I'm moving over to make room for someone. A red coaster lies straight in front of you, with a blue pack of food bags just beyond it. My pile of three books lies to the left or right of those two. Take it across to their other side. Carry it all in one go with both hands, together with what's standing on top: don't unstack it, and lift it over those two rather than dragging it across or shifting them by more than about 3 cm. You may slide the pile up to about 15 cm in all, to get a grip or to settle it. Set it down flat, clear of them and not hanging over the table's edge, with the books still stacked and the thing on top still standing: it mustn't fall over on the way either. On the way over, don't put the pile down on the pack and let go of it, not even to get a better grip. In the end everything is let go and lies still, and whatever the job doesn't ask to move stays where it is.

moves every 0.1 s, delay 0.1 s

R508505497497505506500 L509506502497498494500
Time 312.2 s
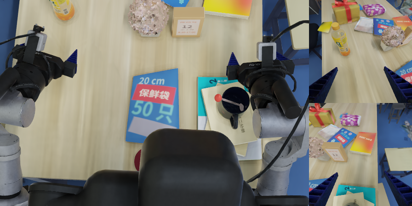C577 R562799355489557581599502512104e567795249 L432800359527557578595499468103e412787248

R516510494494509511500 L517513505493496488500
R520512492492512513500e516497501 L523516506491496485500
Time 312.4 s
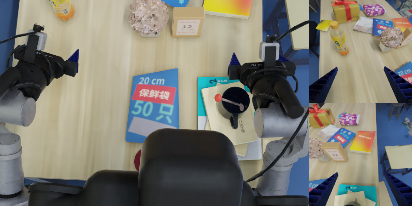C577 R563800355489558581599505509104e567795249 L433800359528557577595495469103e413788249

R519512491492512513500e522496500 L523515505491496486500
R519513489492511512500 L525515504490496486500
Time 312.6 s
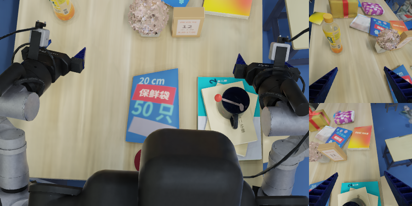C577 R568803353490562578598518498104e570795250 L438804360533559574595480474103e416789252

R518514487492512513500 L526515504490495486500
R517513486492513512500e513497494 L527514504490495487500
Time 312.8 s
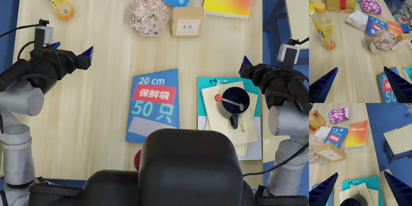C577 R572806350491566575596526488104e573794249 L443807361536560571593469479103e419790255

R516512486493513512500e519496492 L528514502489496487500
R516514483492512511500 L529513502489496488500
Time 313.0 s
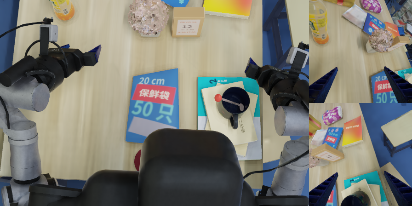C577 R575808348491569572591535478104e574794249 L449810362540562568590458485103e423791257

R515515482492513512500 L530514501488496488500
R513514482492514511500e511497490 L531513500488496488500e506500511
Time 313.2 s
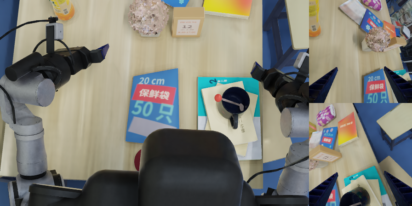C577 R578811344492572569586540468104e577793247 L455813362543563564586449492103e425792260

R512514481492514511500e516496487 L531513500488496489500e503498510
R512514480492513510500 L532513498487496490500
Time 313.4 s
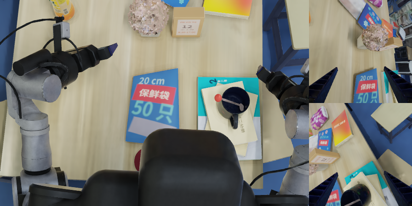C577 R580813340492575565578545456104e578793245 L461816362547565560581442500103e427792262

R511514479492513511500 L533513497487496490500
R509514479492514511500e509497487 L533513496486496491500
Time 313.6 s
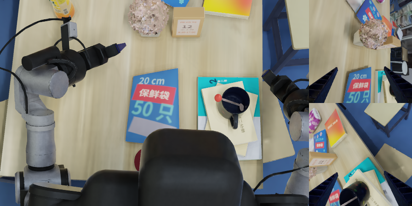C577 R582816336493579562570548447104e580793243 L468818362550566556576436508103e429792265

R509514479492515510500e513495484 L533512496485496491500e505497513
R508514478492514509500 L534511495486496492500e502496513
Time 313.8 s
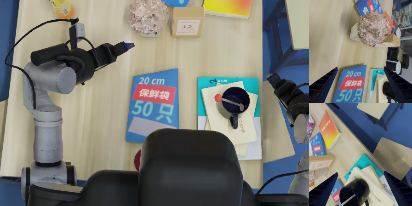C577 R584819332492581558559550437104e581792241 L474821361553568550571432518103e432792267

R506513478492514510500 L533513494486496494500
R505513478492515510500e506496486 L535512493485495494500
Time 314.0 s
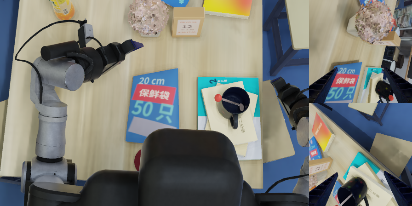C577 R585821328493584554549550429104e582792239 L481823360555570545566430527103e433791270

R504514479492515509500e511494483 L534511492484495494500e508496514
R504514478492514508500 L533511491484496496500e503494515
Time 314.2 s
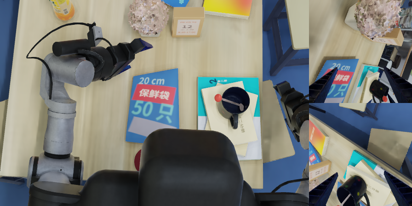C577 R586824324492586550536549421104e583791236 L488825358557572539561431538103e436791272

R502513479492514508500 L531511490485496498500
R501513479492515508500e504497487 L532510489485495498500
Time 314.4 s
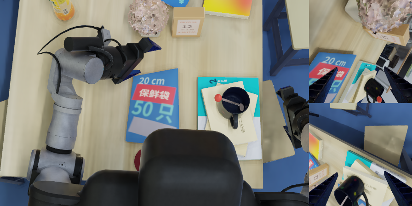C577 R587826319492589546525546415104e583791234 L495827357558574533558434548103e437790275

R500513479492516508500e507494485 L531511489484494498500
R499513479492515508500 L529511489484494500500e505491517
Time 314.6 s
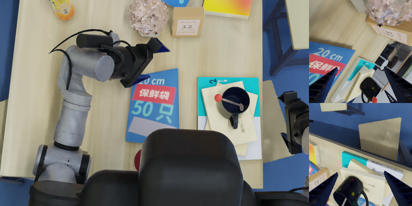C577 R587829315492591542512542410104e583790231 L501829355558577527554439558103e441789277

R497513480492515508500 L528511489485494501500e502489519
R496513481492515508500e503496489 L524512490486495503500
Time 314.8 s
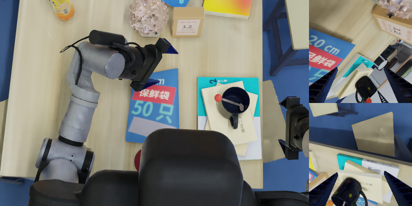C577 R587831311491592537500538407104e584790229 L507831353557579521551446567103e443787281

R495512482491515507500e508494488 L525511489485494503500
R495512482491515506500 L522510490486493504500
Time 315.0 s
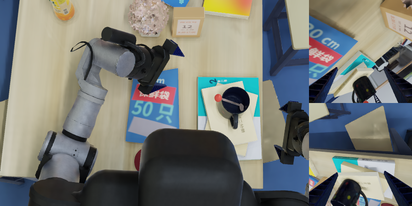C577 R586834308489594533487532406104e583790227 L512834350555582515548454575103e445786284

R492512484492515506500 L520510491487493505500e509488517
R490512485492516507500e500498492 L518510492487492506500e506485519
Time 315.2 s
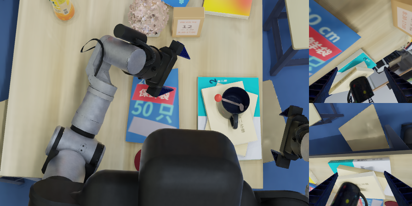C577 R585836304489595528475525406104e584789226 L517836348553585509545464582103e449784287

R490511486491516506500e506495492 L514510494489492507500
R495508491495508503500 L509506496494496504500
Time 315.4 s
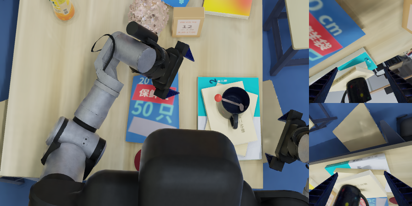C577 R582838302487596524462518409104e583789224 L520838347549587504541473587103e450781290

R494506493496507503500 L506505497495496504500
R493507493495509503500e507496496 L505506498493494505500e504487514
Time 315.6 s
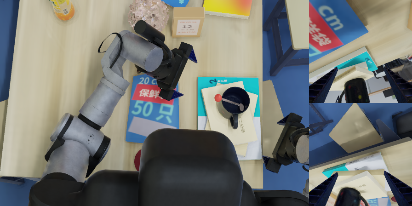C577 R581839300487597522457514411104e584788224 L522839346546589502538478590103e453779292

R492507493494509503500e512494495 L508505498494495505500e504485516
R496505495497504502500 L501504501498498504500
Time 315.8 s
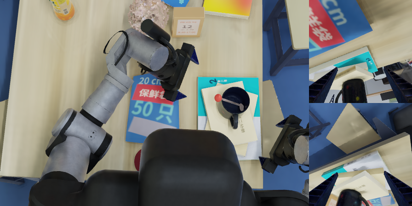C577 R580841299486597519450510414104e585788223 L524840346544590499535484592103e454777294

R495503497498504502500 L502503499498498503500
R495503497497505501500e511494497 L502503500497497503500
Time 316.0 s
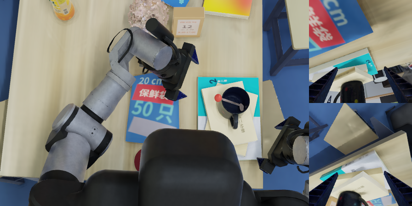C577 R579841298485597518447507416104e586787222 L524841346541591499534486593103e454776296

R494504497497505502500e515492497 L502503500497497503500e502489510
R496504496497504501500 L501503500497497503500e500489510
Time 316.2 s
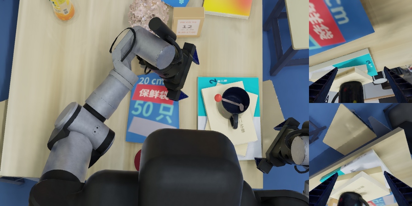C577 R578842298485597517443505418104e588786222 L525841346540592497531489594103e455774297

R495504496497505501500 L500503501498497504500
R495503497497505502500e509495499 L502502501498497503500
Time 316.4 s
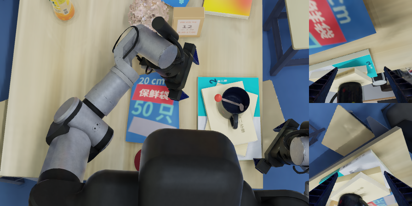C577 R577843297485598515440503420104e589785222 L525842346538592496529492595103e455772298

R496502499498502501500e511494499 L501502500
R500502498
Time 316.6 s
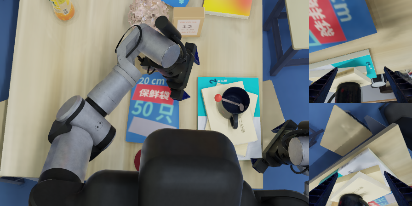C577 R576843297484598514438501422104e590785222 L526842346537593496528493596103e457772299

Le499496503
Le499496503
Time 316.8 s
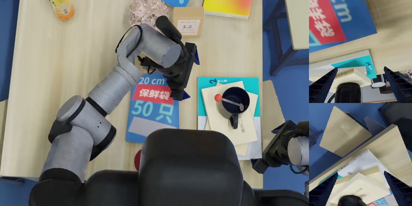C577 R576843296484598513438500421104e591784222 L526842346537593496528494596103e457771299

hold
hold
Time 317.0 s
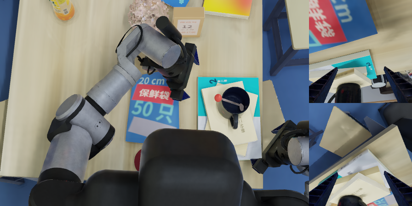C577 R576843296484598513438500421104e591784222 L525842346536593496528494596103e456771300

hold
hold
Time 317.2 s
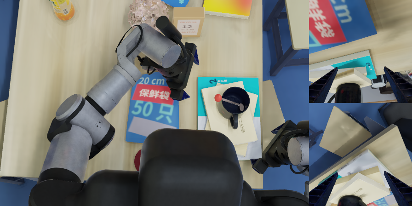C577 R576843296484598513438500421104e591784222 L525842346536593496528493596103e456771300

R496512501 L510509492500499499500
R491524501500501500500 L518517485500497499500
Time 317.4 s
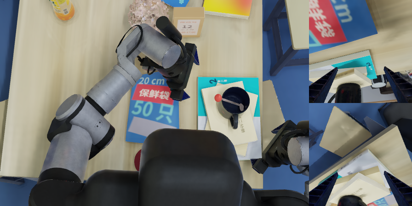C577 R576844297485598513438501421104e591784222 L526843346536593496527493596103e457771299

R490519499 L514514485
R492520498 L507520492
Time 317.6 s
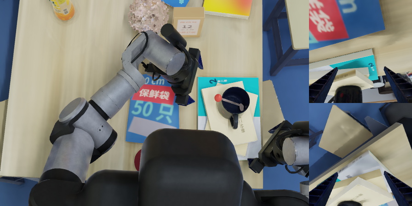C577 R574848297485598514438501422104e589785222 L530846343537593497526493596103e458773297

R493526500e495501498 L505530496501500499500e504501498
R493521498e497501498 L502525494e501499501
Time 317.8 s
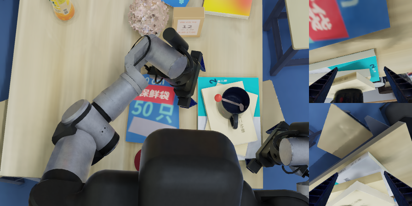C577 R573852297485598514438501422104e588786221 L532850342538592497525492596103e459774297

R500500500 L500500500500500500500
R500500500500500500500 L500500500
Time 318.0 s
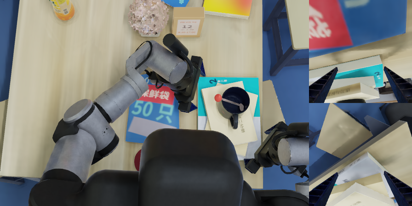C577 R573853297485598514438501422104e588786221 L532854341538592497525493596103e459773297

R500497500 L500504499
R500497500 L498506497
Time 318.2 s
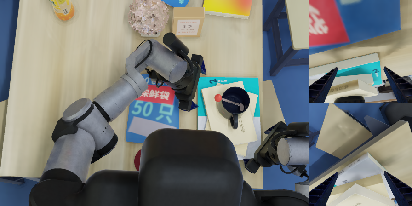C577 R573853298485598514438501422104e588786221 L532853341539592497525492596103e459773297

hold
hold
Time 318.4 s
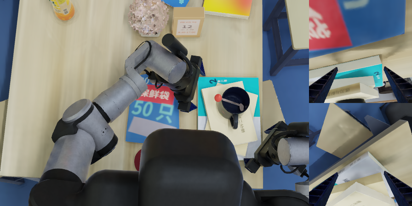C577 R573852298485598514438502422104e588786221 L532854341539592497525492596103e459774297

R500501494 L500501500500500501500
R500501490499501501500 L499501500500499502500
R499508494 L499503501
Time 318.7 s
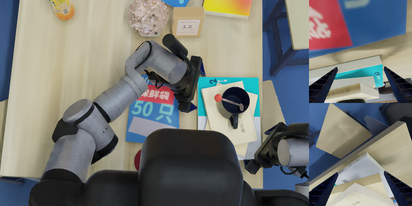C577 R573852296485598514438501422104e588786220 L532855341538592497525493597103e459774297

R497514499 L500505500
R496515501 L501505499e500495504
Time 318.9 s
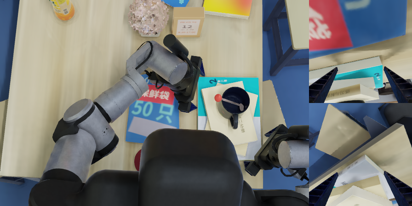C577 R573854296484598514437501422104e587786220 L532855341538593497525493597103e459773297

R496513502 L501505499e499494505
R495507506 L501504499
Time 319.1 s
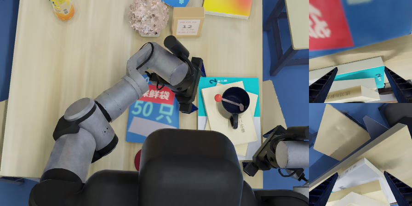C577 R572857296484598513437500422104e586786220 L532856340538592497525493597103e460773297

R492502508501499501500 L504502496
R494499505 L504501492499500500500
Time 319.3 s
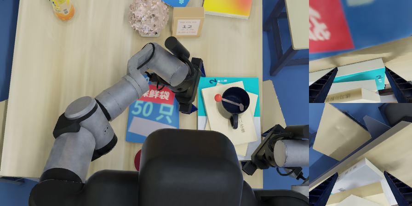C577 R571858297484598513437501422104e586787221 L532857340537593497525493597103e460772298

R496500500501498501500 L503501487497500500500
R497500496501497501500 L500501482497498500500
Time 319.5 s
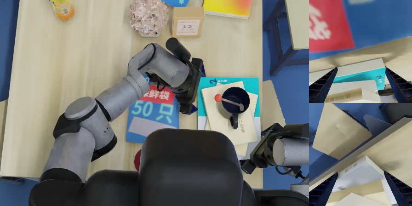C577 R571858297484598514438501422104e586787221 L532857339537593498524493597104e459773298

R498499494501496501500 L498502479498497500500
R498499493500495500500 L497502476499497500500e475507497
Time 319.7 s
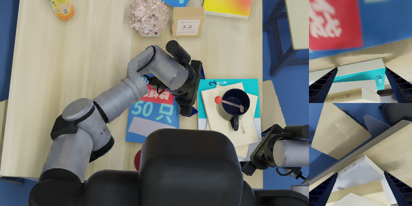C577 R571858296483598513440501420104e586786220 L532857337537593498521494597104e457774297

R499499492500494500500 L496502473499496500500e474506497
R498500490501494501500 L495502472499496500500
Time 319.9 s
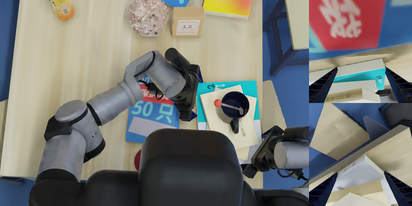C577 R571858294483598512443501418104e587785219 L531857334537593500517494598104e452776296

R498500490501494501500 L496501471498496500500
R498499492501495501500 L497501474498497500500
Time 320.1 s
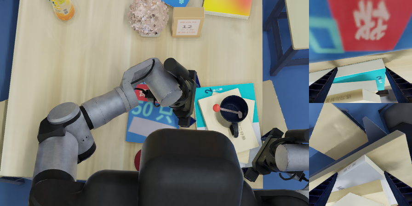C577 R571858292483598512446501416104e588784218 L529857330537593501513493599104e447777295

R498499493500495501500 L498501476499497500500
R498499496501496501500 L499501481
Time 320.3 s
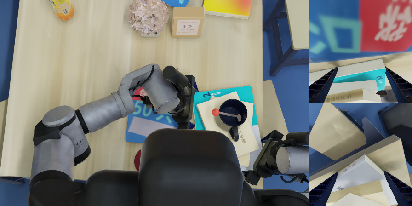C577 R571858290482598511449501414104e589784216 L528857327537593502510494599104e444778293

R498500498 L500501484498499499500
R500500498503499504500 L501502494498506501500
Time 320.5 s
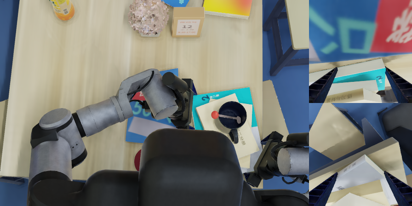C577 R572858289482598511451501413104e589783216 L528857325537593503509493599104e442779292

R502500497504500507500 L502502500497512503500
R502500498503500506500 L503502501498509503500
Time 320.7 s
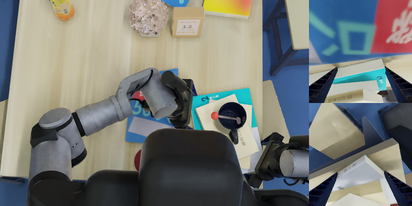C577 R572858288478597513452501412104e589782214 L527857324536593500515494599104e443779293

R503500497502500505500 L503501503499508503500
R503500498503501505500 L502501504499509504500
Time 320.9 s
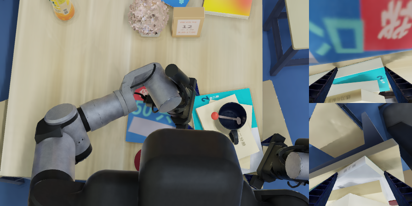C577 R572858288474595515452501412104e590781213 L528857325534594496522496598104e446777295

R504501498503501505500 L502501506499509504500
R503502498501501503500 L500501504499505502500e511489509
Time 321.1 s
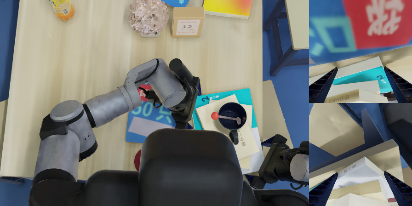C577 R572858288470594517452501412104e590780212 L529857325532595493529497596104e450775297

R503502499501501503500 L500501505499505502500e512488509
R502500500503500505500 L500502506500508504500
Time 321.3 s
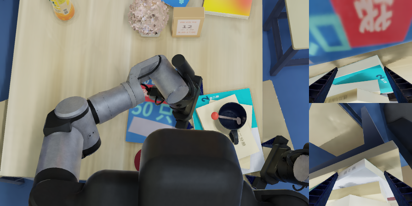C577 R572858287468593518452500412104e590780211 L529858326531595491533498594104e453773298

R503501499503500505500 L502501506499509504500
R503501499501501503500 L501501504499505503500
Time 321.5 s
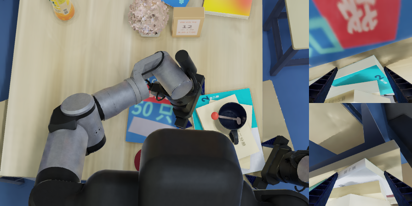C577 R572858288464591520452500412104e590780211 L530858326528595489540499592104e456771300

R502501499 L499500504
hold
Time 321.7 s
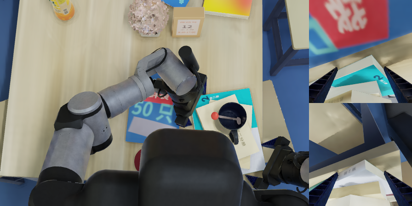C577 R573858287463591520452500413104e590780211 L530858327526596487542501591104e460770300

hold
hold
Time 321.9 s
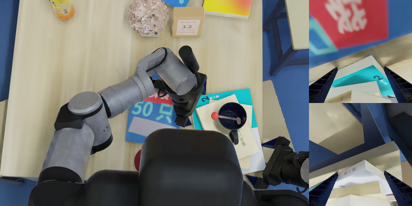C577 R573858287463591520451500413104e590780211 L530858327526596487542501591104e460769300

R500500501 L502499500500499499500
R499500502500500499500 L505500499
R497499504501500499493 L507499497500500499493
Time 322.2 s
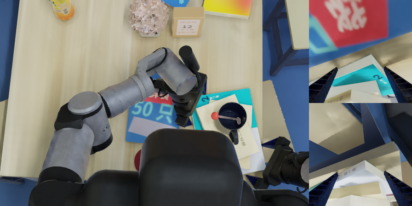C577 R573858287463591520451500413104e590780211 L530858327526596488542500591104e460770300

R493497506502500501493 L509498495500500498493
R492497506502500502489 L508498495499500498489
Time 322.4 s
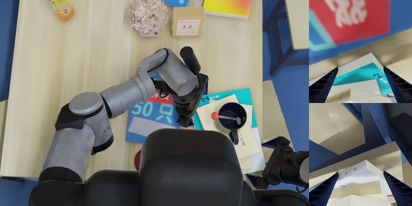C577 R573858288464591521451501413100e590780211 L531858327527596488542500591101e460770300

R492496507502500502492 L510497493499501498490
R493496508502500502487 L510497493499501498493e502495503
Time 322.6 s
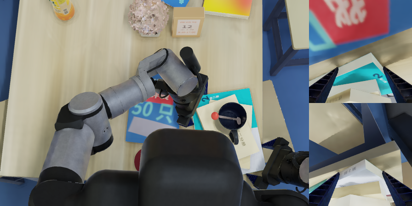C577 R572858288464591520452500412096e590780210 L531858327527596488542500591100e460770300

R493496509502501502488 L511497492499501498493e502495504
R492495510503501502493 L511496493499501497490
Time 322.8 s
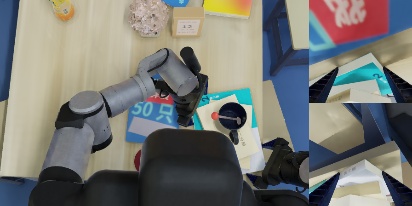C577 R572858288464591520452500413095e590780210 L531858327527596488542500591100e460769301

R492494511503500502493 L512495493499501497490
R492492511503500502493 L513493493499501497490
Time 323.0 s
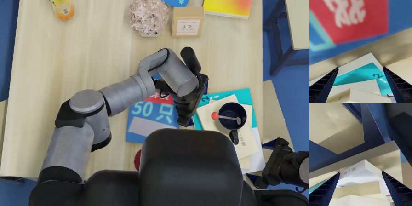C577 R572858287464591520451500413095e590780210 L531858327527596488542500591099e460768301

R492490512503500502490 L514490493499501497490
R492487512503500502490 L514487493499501496490
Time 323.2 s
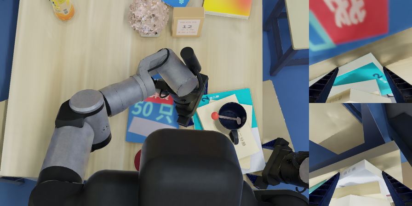C577 R573858288464591520451500413095e590780210 L531858327526596488542500591099e460768301

R492485512503500502490 L514486493499501496490
R491488511503500502490 L514489492498501497490
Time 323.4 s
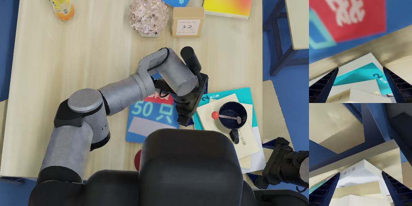C577 R573857288464591520451500413094e590780211 L531856327527596488541499591099e459768301

R491491510504500502490 L514492492498501497490e503495503
R491492510504500502490 L514493491498501497490e502496502
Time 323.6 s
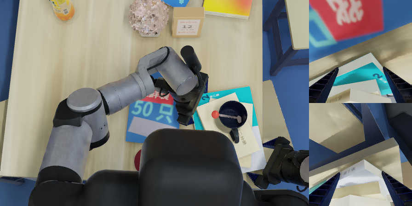C577 R573856288464591520451500413094e590779210 L531856327527596488542500591099e459767302

R491493511504499502490 L513493492499501497490
R490493511503499502490 L513494492499501497490
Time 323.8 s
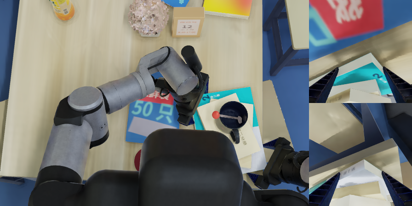C577 R573856288464591520451500413094e590779210 L531855327527596488542500591099e459766302

R490493511503499503490 L513494492498501497490
R490493511503499503490 L513494491498501497490
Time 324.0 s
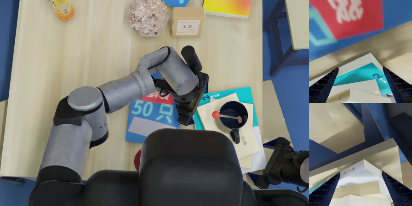C577 R573856288464591521451500413094e590779210 L531855327527596488542500591099e459766302

R490493510503500502490 L513494491498501496490
R491493510503500502490 L514494491499501496490
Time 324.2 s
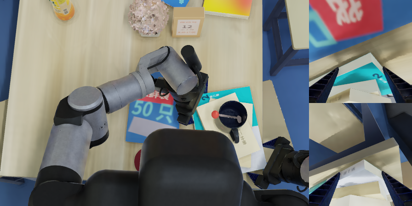C577 R573856288464591520451500413093e590779210 L531855328526596488542500591098e459766302

R491493510503500502490 L514494491499501497490
R491493509503500503490 L514494491498501497490
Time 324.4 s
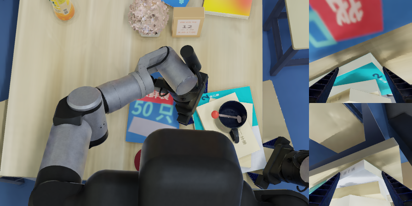C577 R573856288465591521451501413093e590779210 L531855328527596488541499591098e458767302

R490493509503500503490 L514493491498501497490
R490494509503500503490 L514493491498501497490
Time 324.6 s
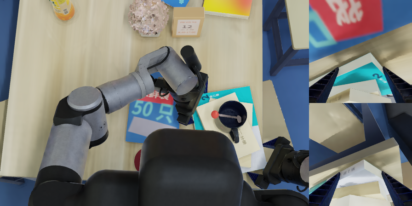C577 R573856288464591521451501413093e590779210 L531856328527596488541500591098e459766302

R491494509503500502490 L515493490498501496490
R491494509503500502490 L515494490499501496490
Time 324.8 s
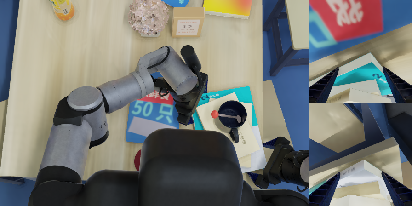C577 R573855288464591521451500413093e590779210 L531855328526596488541500591098e459766302

R491494509503500502490 L515494491499501496490
R490493510503500503490 L514493491498501497490
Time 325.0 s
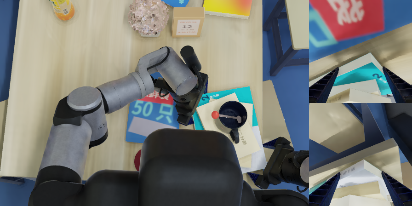C577 R573856288465591520451501413093e590779210 L531855327527596488541500591098e458767302

R490493510503500503490 L514493492498501497490
R490493510503500503490 L514494492498501497490
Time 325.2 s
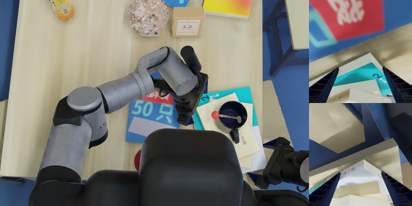C577 R573856288465591520451500413093e590779210 L531855327527596488541500591098e458767302

R490493510503499503490 L514494491499501496490
R490493510503499503490 L514493491499501496490
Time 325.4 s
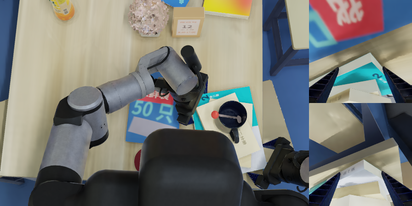C577 R573856288464591520451500413093e590779210 L531856328526596488541500591098e459766302

R490490510503500502490 L515490491499501496490
R490487510503500503490 L515487491498501497490
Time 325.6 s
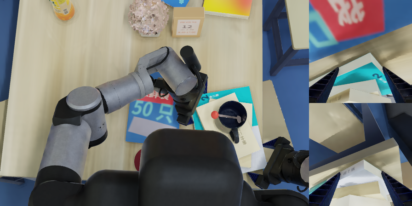C577 R573855288464591520451501413092e590779210 L531855327527596488541500591097e458766303

R487481510504500503490 L513482491498502497490
R485477511504499503490 L512477491498502496490
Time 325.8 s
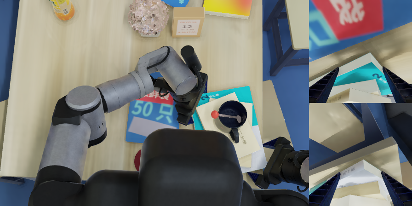C577 R573854288464591521451500413092e591779210 L531854328526596488541500591097e457766303

R478474512504499503490 L505474491498501496490
R473472513504499502490 L500472492498501496490
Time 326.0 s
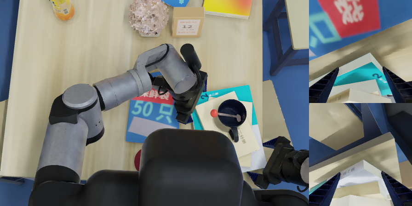C577 R571851288464591521451500413092e591779209 L529851328526596488541500591097e455765304

R463477514504499502490 L490477493498502495490
R456482514504499503490 L483483494498502495490
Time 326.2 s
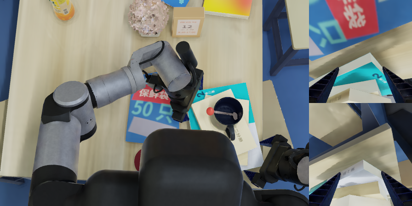C577 R568847289465591521450501413092e590779209 L526847329526596489541499591097e450764305

R461486513504499504490 L488489492498501497490
R461488514504499503490 L489492494499501497490
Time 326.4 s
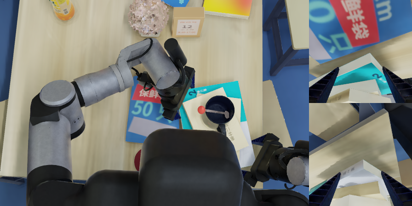C577 R561846289464591521451501413091e588780209 L519845329527596488541500591097e443763305

R457490515504499503490 L484493496498502496490
R454489516504499504490 L482494496498502496490
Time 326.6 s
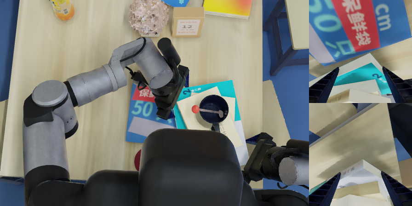C577 R556846290465591521450501413091e586782210 L514845330527596489542499591097e439763305

R455490516504499504490e482513511 L483494496498501496490
R453490517504499504490 L481494497498501496490
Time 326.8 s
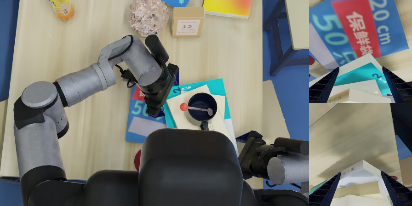C577 R549845291465591521450501413091e583784211 L507845331527596488542499591096e434762304

R455488517504499504490 L483494497498501497490
R455488517504499504490 L483494498498501497490
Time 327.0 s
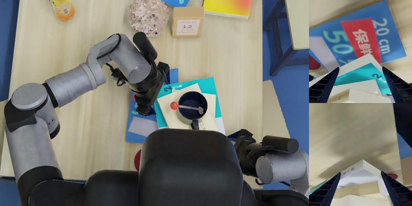C577 R543846292465591521451501413091e579786212 L500845332527596488542499591096e429761303

R453488517504499504490e491509515 L481494498498501496490
R455488517504499504490e496508516 L482495497498501497490
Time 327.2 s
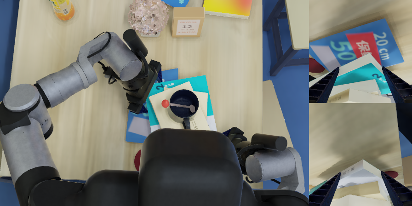C577 R536846294465591521450500413091e577788215 L494845333526596488542500591096e425761302

R456487517505499504490 L483495498498501497490
R454488518505499504490 L482495499498501496490
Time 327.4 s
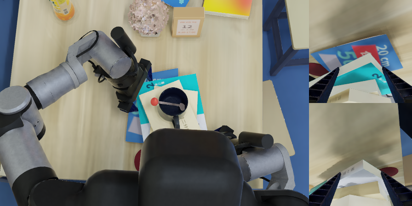C577 R530845295465591521451501413090e575789217 L487845335526596488542500591095e421760301

R454488517504499504490 L482496498498501497490e486503491
R454487516504500504490e496508522 L482497497498501497490e488503491
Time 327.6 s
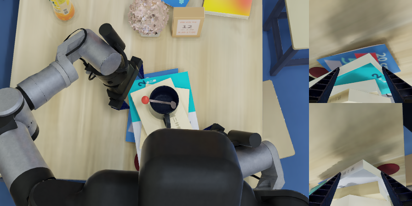C577 R523846296465591521451501413090e573791220 L481844336526596489542499591095e417759299

R452487516504500504490e499507524 L480497498498501496490
R454486517505499505490 L481497498497500497490
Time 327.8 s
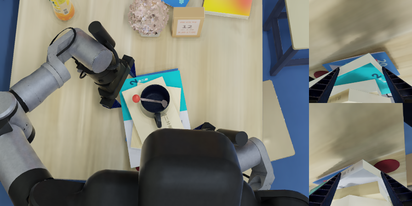C577 R517846297465592521450501413090e571792223 L474844337526596489542499591095e414759298

R454486516505499505490 L481497498497500497490
R452486516504499505490e486507523 L480497497498501497490
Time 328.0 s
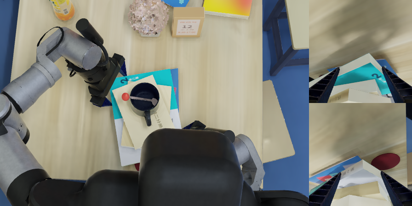C577 R510846298465591521450501413090e570793227 L468844338526596489542499591095e411758296

R453485514504499505490e492506526 L481498496497500497490
R454485514504499504490 L482498496497501496490
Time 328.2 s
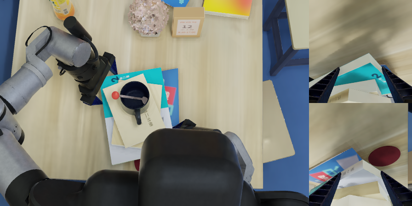C577 R503846299465591521450500413090e567794230 L461844339526596489542499591094e409757295

R451486513505499505490 L480497495497500497490
R452485512504499506490 L480498494497500498490
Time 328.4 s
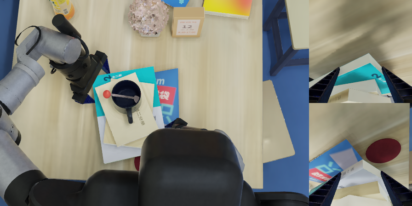C577 R497846300465591521450501413089e564795233 L454844340526596488543499590094e407756294

R453485510504499505490e488502524 L481498493497500497490
R451484510504500505490e489502528 L479497493498500496490
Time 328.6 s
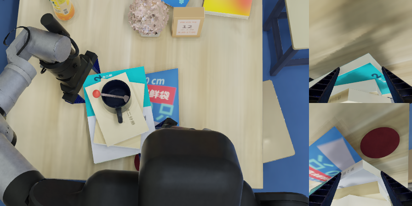C577 R490846300465591520450500413089e561796236 L448844340526596488542500591094e405755293

R454484509505499505490 L483498493498500496490e493503492
R454484508504499505490 L483499492498501497490e495504493
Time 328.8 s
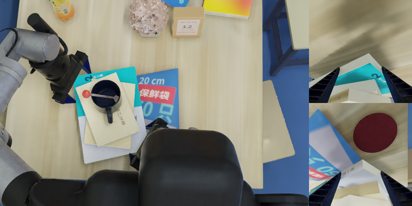C577 R483846300465591520450500413089e559796241 L441844340526596488542499591094e403755291

R465484508504499505490e492499519 L494499493497501497490e498503496
R462483507504499506490e493499523 L490499491497500497490
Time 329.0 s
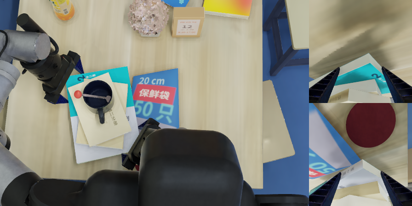C577 R478846300465591520450500413089e556796243 L435844339526596488542500591094e402755290

R471484509505499505490e497499520 L500498493498500496490e498500498
R470483507504499506490 L499499492498500497490
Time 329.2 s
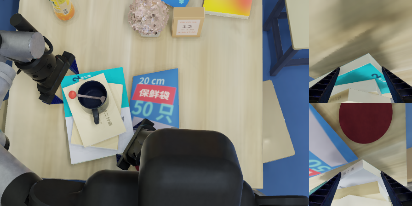C577 R474846299465591520450500413089e556796247 L432844339526596488542500591094e401755289

R478484509504500505490e499498517 L507498494498501496490e501501500
R467489506504500505490e493497520 L496503492497501497490
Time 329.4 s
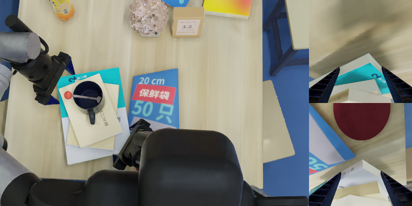C577 R472846299465591520450500413089e555796249 L430844339526596488542500591094e401754288

R472489507504499505490e495497519 L500503493498501496490e501503499
R479486507504499505490e499497516 L507501492497500497490e501503499
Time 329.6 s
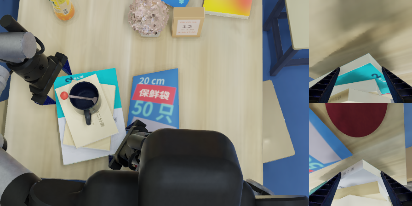C577 R469847299465591520450500413089e555795253 L426845338526596488543500590093e400754288

R472489507504499505490 L500503493498500496490
R466497505504499505504 L494510492498500497490
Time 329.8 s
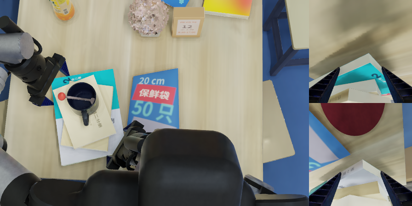C577 R468847298465591520450500413089e555795255 L425846338526596488542499591093e400755288

R471493504503499506500e494496517 L499509491497500497490e503505500
R476495506503499505500e498495522 L504510493498500497490
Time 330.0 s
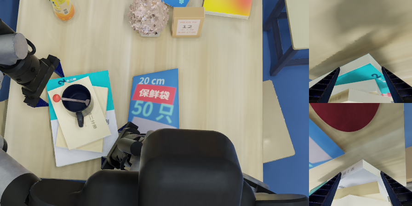C577 R464850297465591520450500413088e553794257 L421848337526596488542500591093e400755288

R478497508504499505500 L505511495498501497490
R478499505503499505500 L505513494498501497490
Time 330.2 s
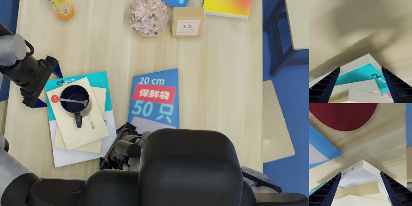C577 R462852298465591520450500413088e553794260 L419850337526596488542500591093e401756288

R482496505503499504500e498495515 L508510494498501497490
R483493506503499505500e500494519 L509508495498500497490
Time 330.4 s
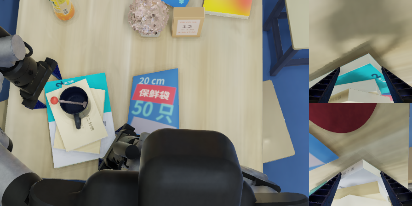C577 R461854297465591520450500413088e553793261 L418852337526596488542500591092e403758289

R485492508503499505500 L511506496498500497490
R485491507503499505500 L512505496498501497490
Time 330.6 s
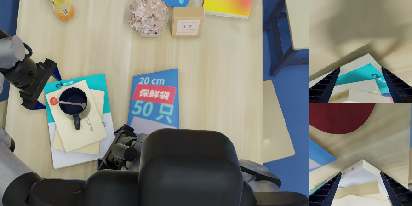C577 R461856297465591520451500413088e553792264 L418854337526596488542500591092e404758289

R485490506503499505500 L512504496498501497490
R485489506503499505500e500494516 L511504496498501498490
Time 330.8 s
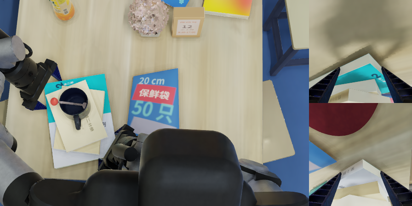C577 R461857297465591520451500413088e554792265 L418855337527596488542500591092e405759290

R485489506503499505500e501493519 L511503496
R485490507503499504500 L512503496499500497490
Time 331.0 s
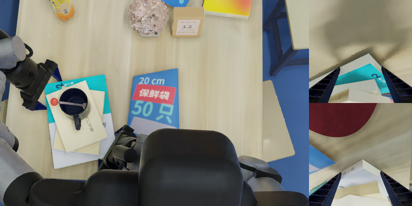C577 R461857297464591520450500413088e554791267 L418856337526596488542500591092e405759290

R488492506503499503500 L510502496499500497507
R491494504502500503500 L509501496
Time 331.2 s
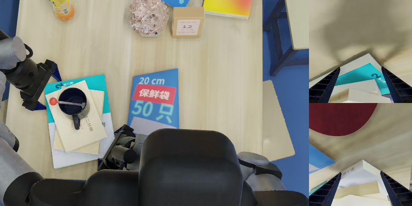C577 R460858297464591520451500413088e554791268 L418857337526596488542500591092e405760290

R495497502501500502514e501495512 L507500497499500498514
R499499501500500500508e502494514 L505500499499500499509
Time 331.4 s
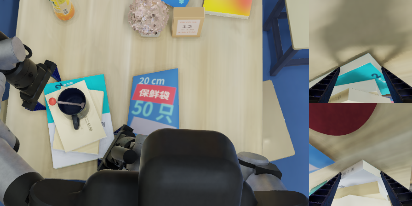C577 R460858297464591520450500413090e554790269 L417857337526596489541500591094e405760290

R502499501501499499512 L502499500499500500508
R505500498500500499506 L498499501
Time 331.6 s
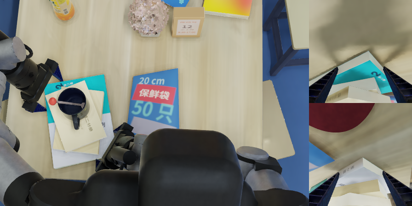C577 R460857298464591521451500413098e555789272 L418857337527596488542500591101e406760290

R506495498500500500505 L496494501
R506489498e508495510 L494489501
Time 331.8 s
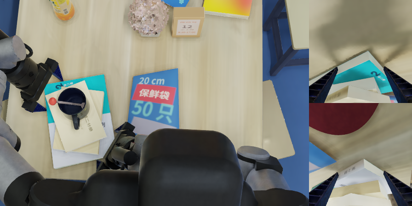C577 R460857298464591521451500413102e555789272 L418856337527596488542500591103e406760291

R510475499e513492515 L489475501
R514463501 L486464501
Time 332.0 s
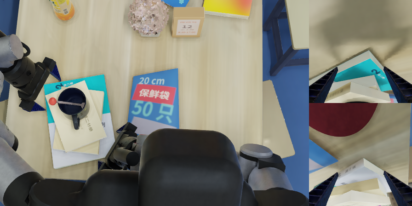C577 R463854297464591520450500413103e558788274 L416853337526596487541501591103e404758290

R519456500 L478458501
R524455501499500501500 L475458500
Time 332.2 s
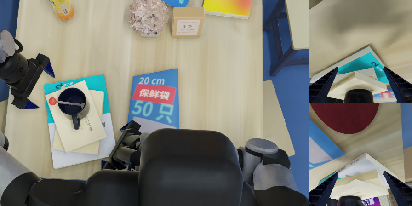C577 R466847297464591520451500413103e561787276 L412845337526596487541501591103e400753289

R515472501 L484475501
R503489502 L496492502
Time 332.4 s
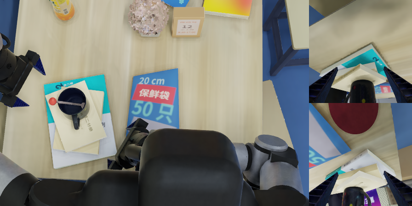C577 R471839297464591519451499413103e565786278 L408838337526596487541501591103e397750287

hold
Re501497504
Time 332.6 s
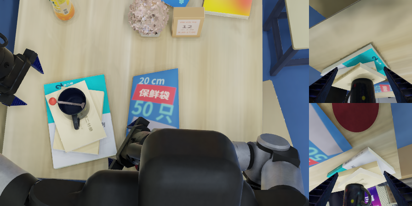C577 R471837297464591519451499413103e566785279 L407837337526596488542500591103e397749287

Re501497504
hold
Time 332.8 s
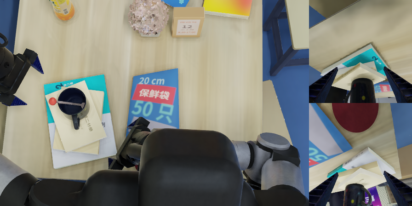C577 R471837297464591519450499413103e566785279 L407837337526596488542500591103e397749287

hold
hold
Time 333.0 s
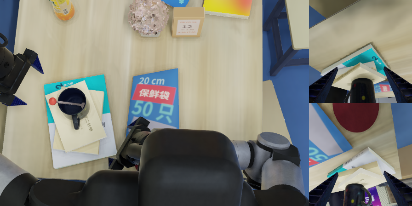C577 R471837297464591519451499413103e566785279 L407837337526596488541500591103e397749287

hold
hold
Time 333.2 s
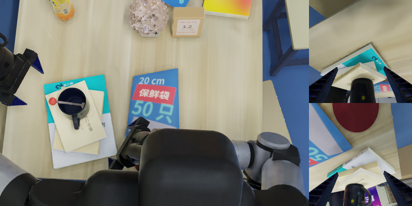C577 R471837297464591519451499413103e566785279 L407837337526596488541500591103e397749287

hold
hold
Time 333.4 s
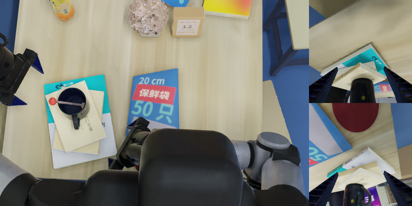C577 R471837297464591519451499413103e566785279 L407837337526596488541500591103e397749287

hold
hold
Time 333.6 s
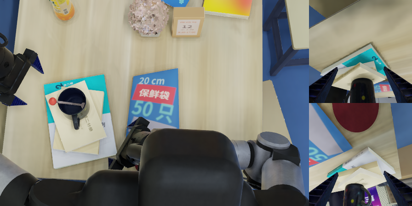C577 R471837297464591519451499413103e566785280 L407837337526596488541500591103e397749287

hold
hold
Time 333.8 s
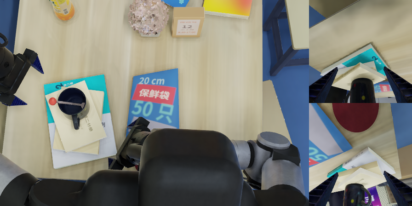C577 R471837297464591519451499413103e566785280 L407837337526596488541500591103e397749287

hold
hold
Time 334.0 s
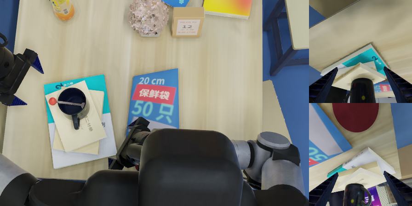C577 R471837297464591519451499413103e566785280 L407837337526596488541500591103e397749287

done
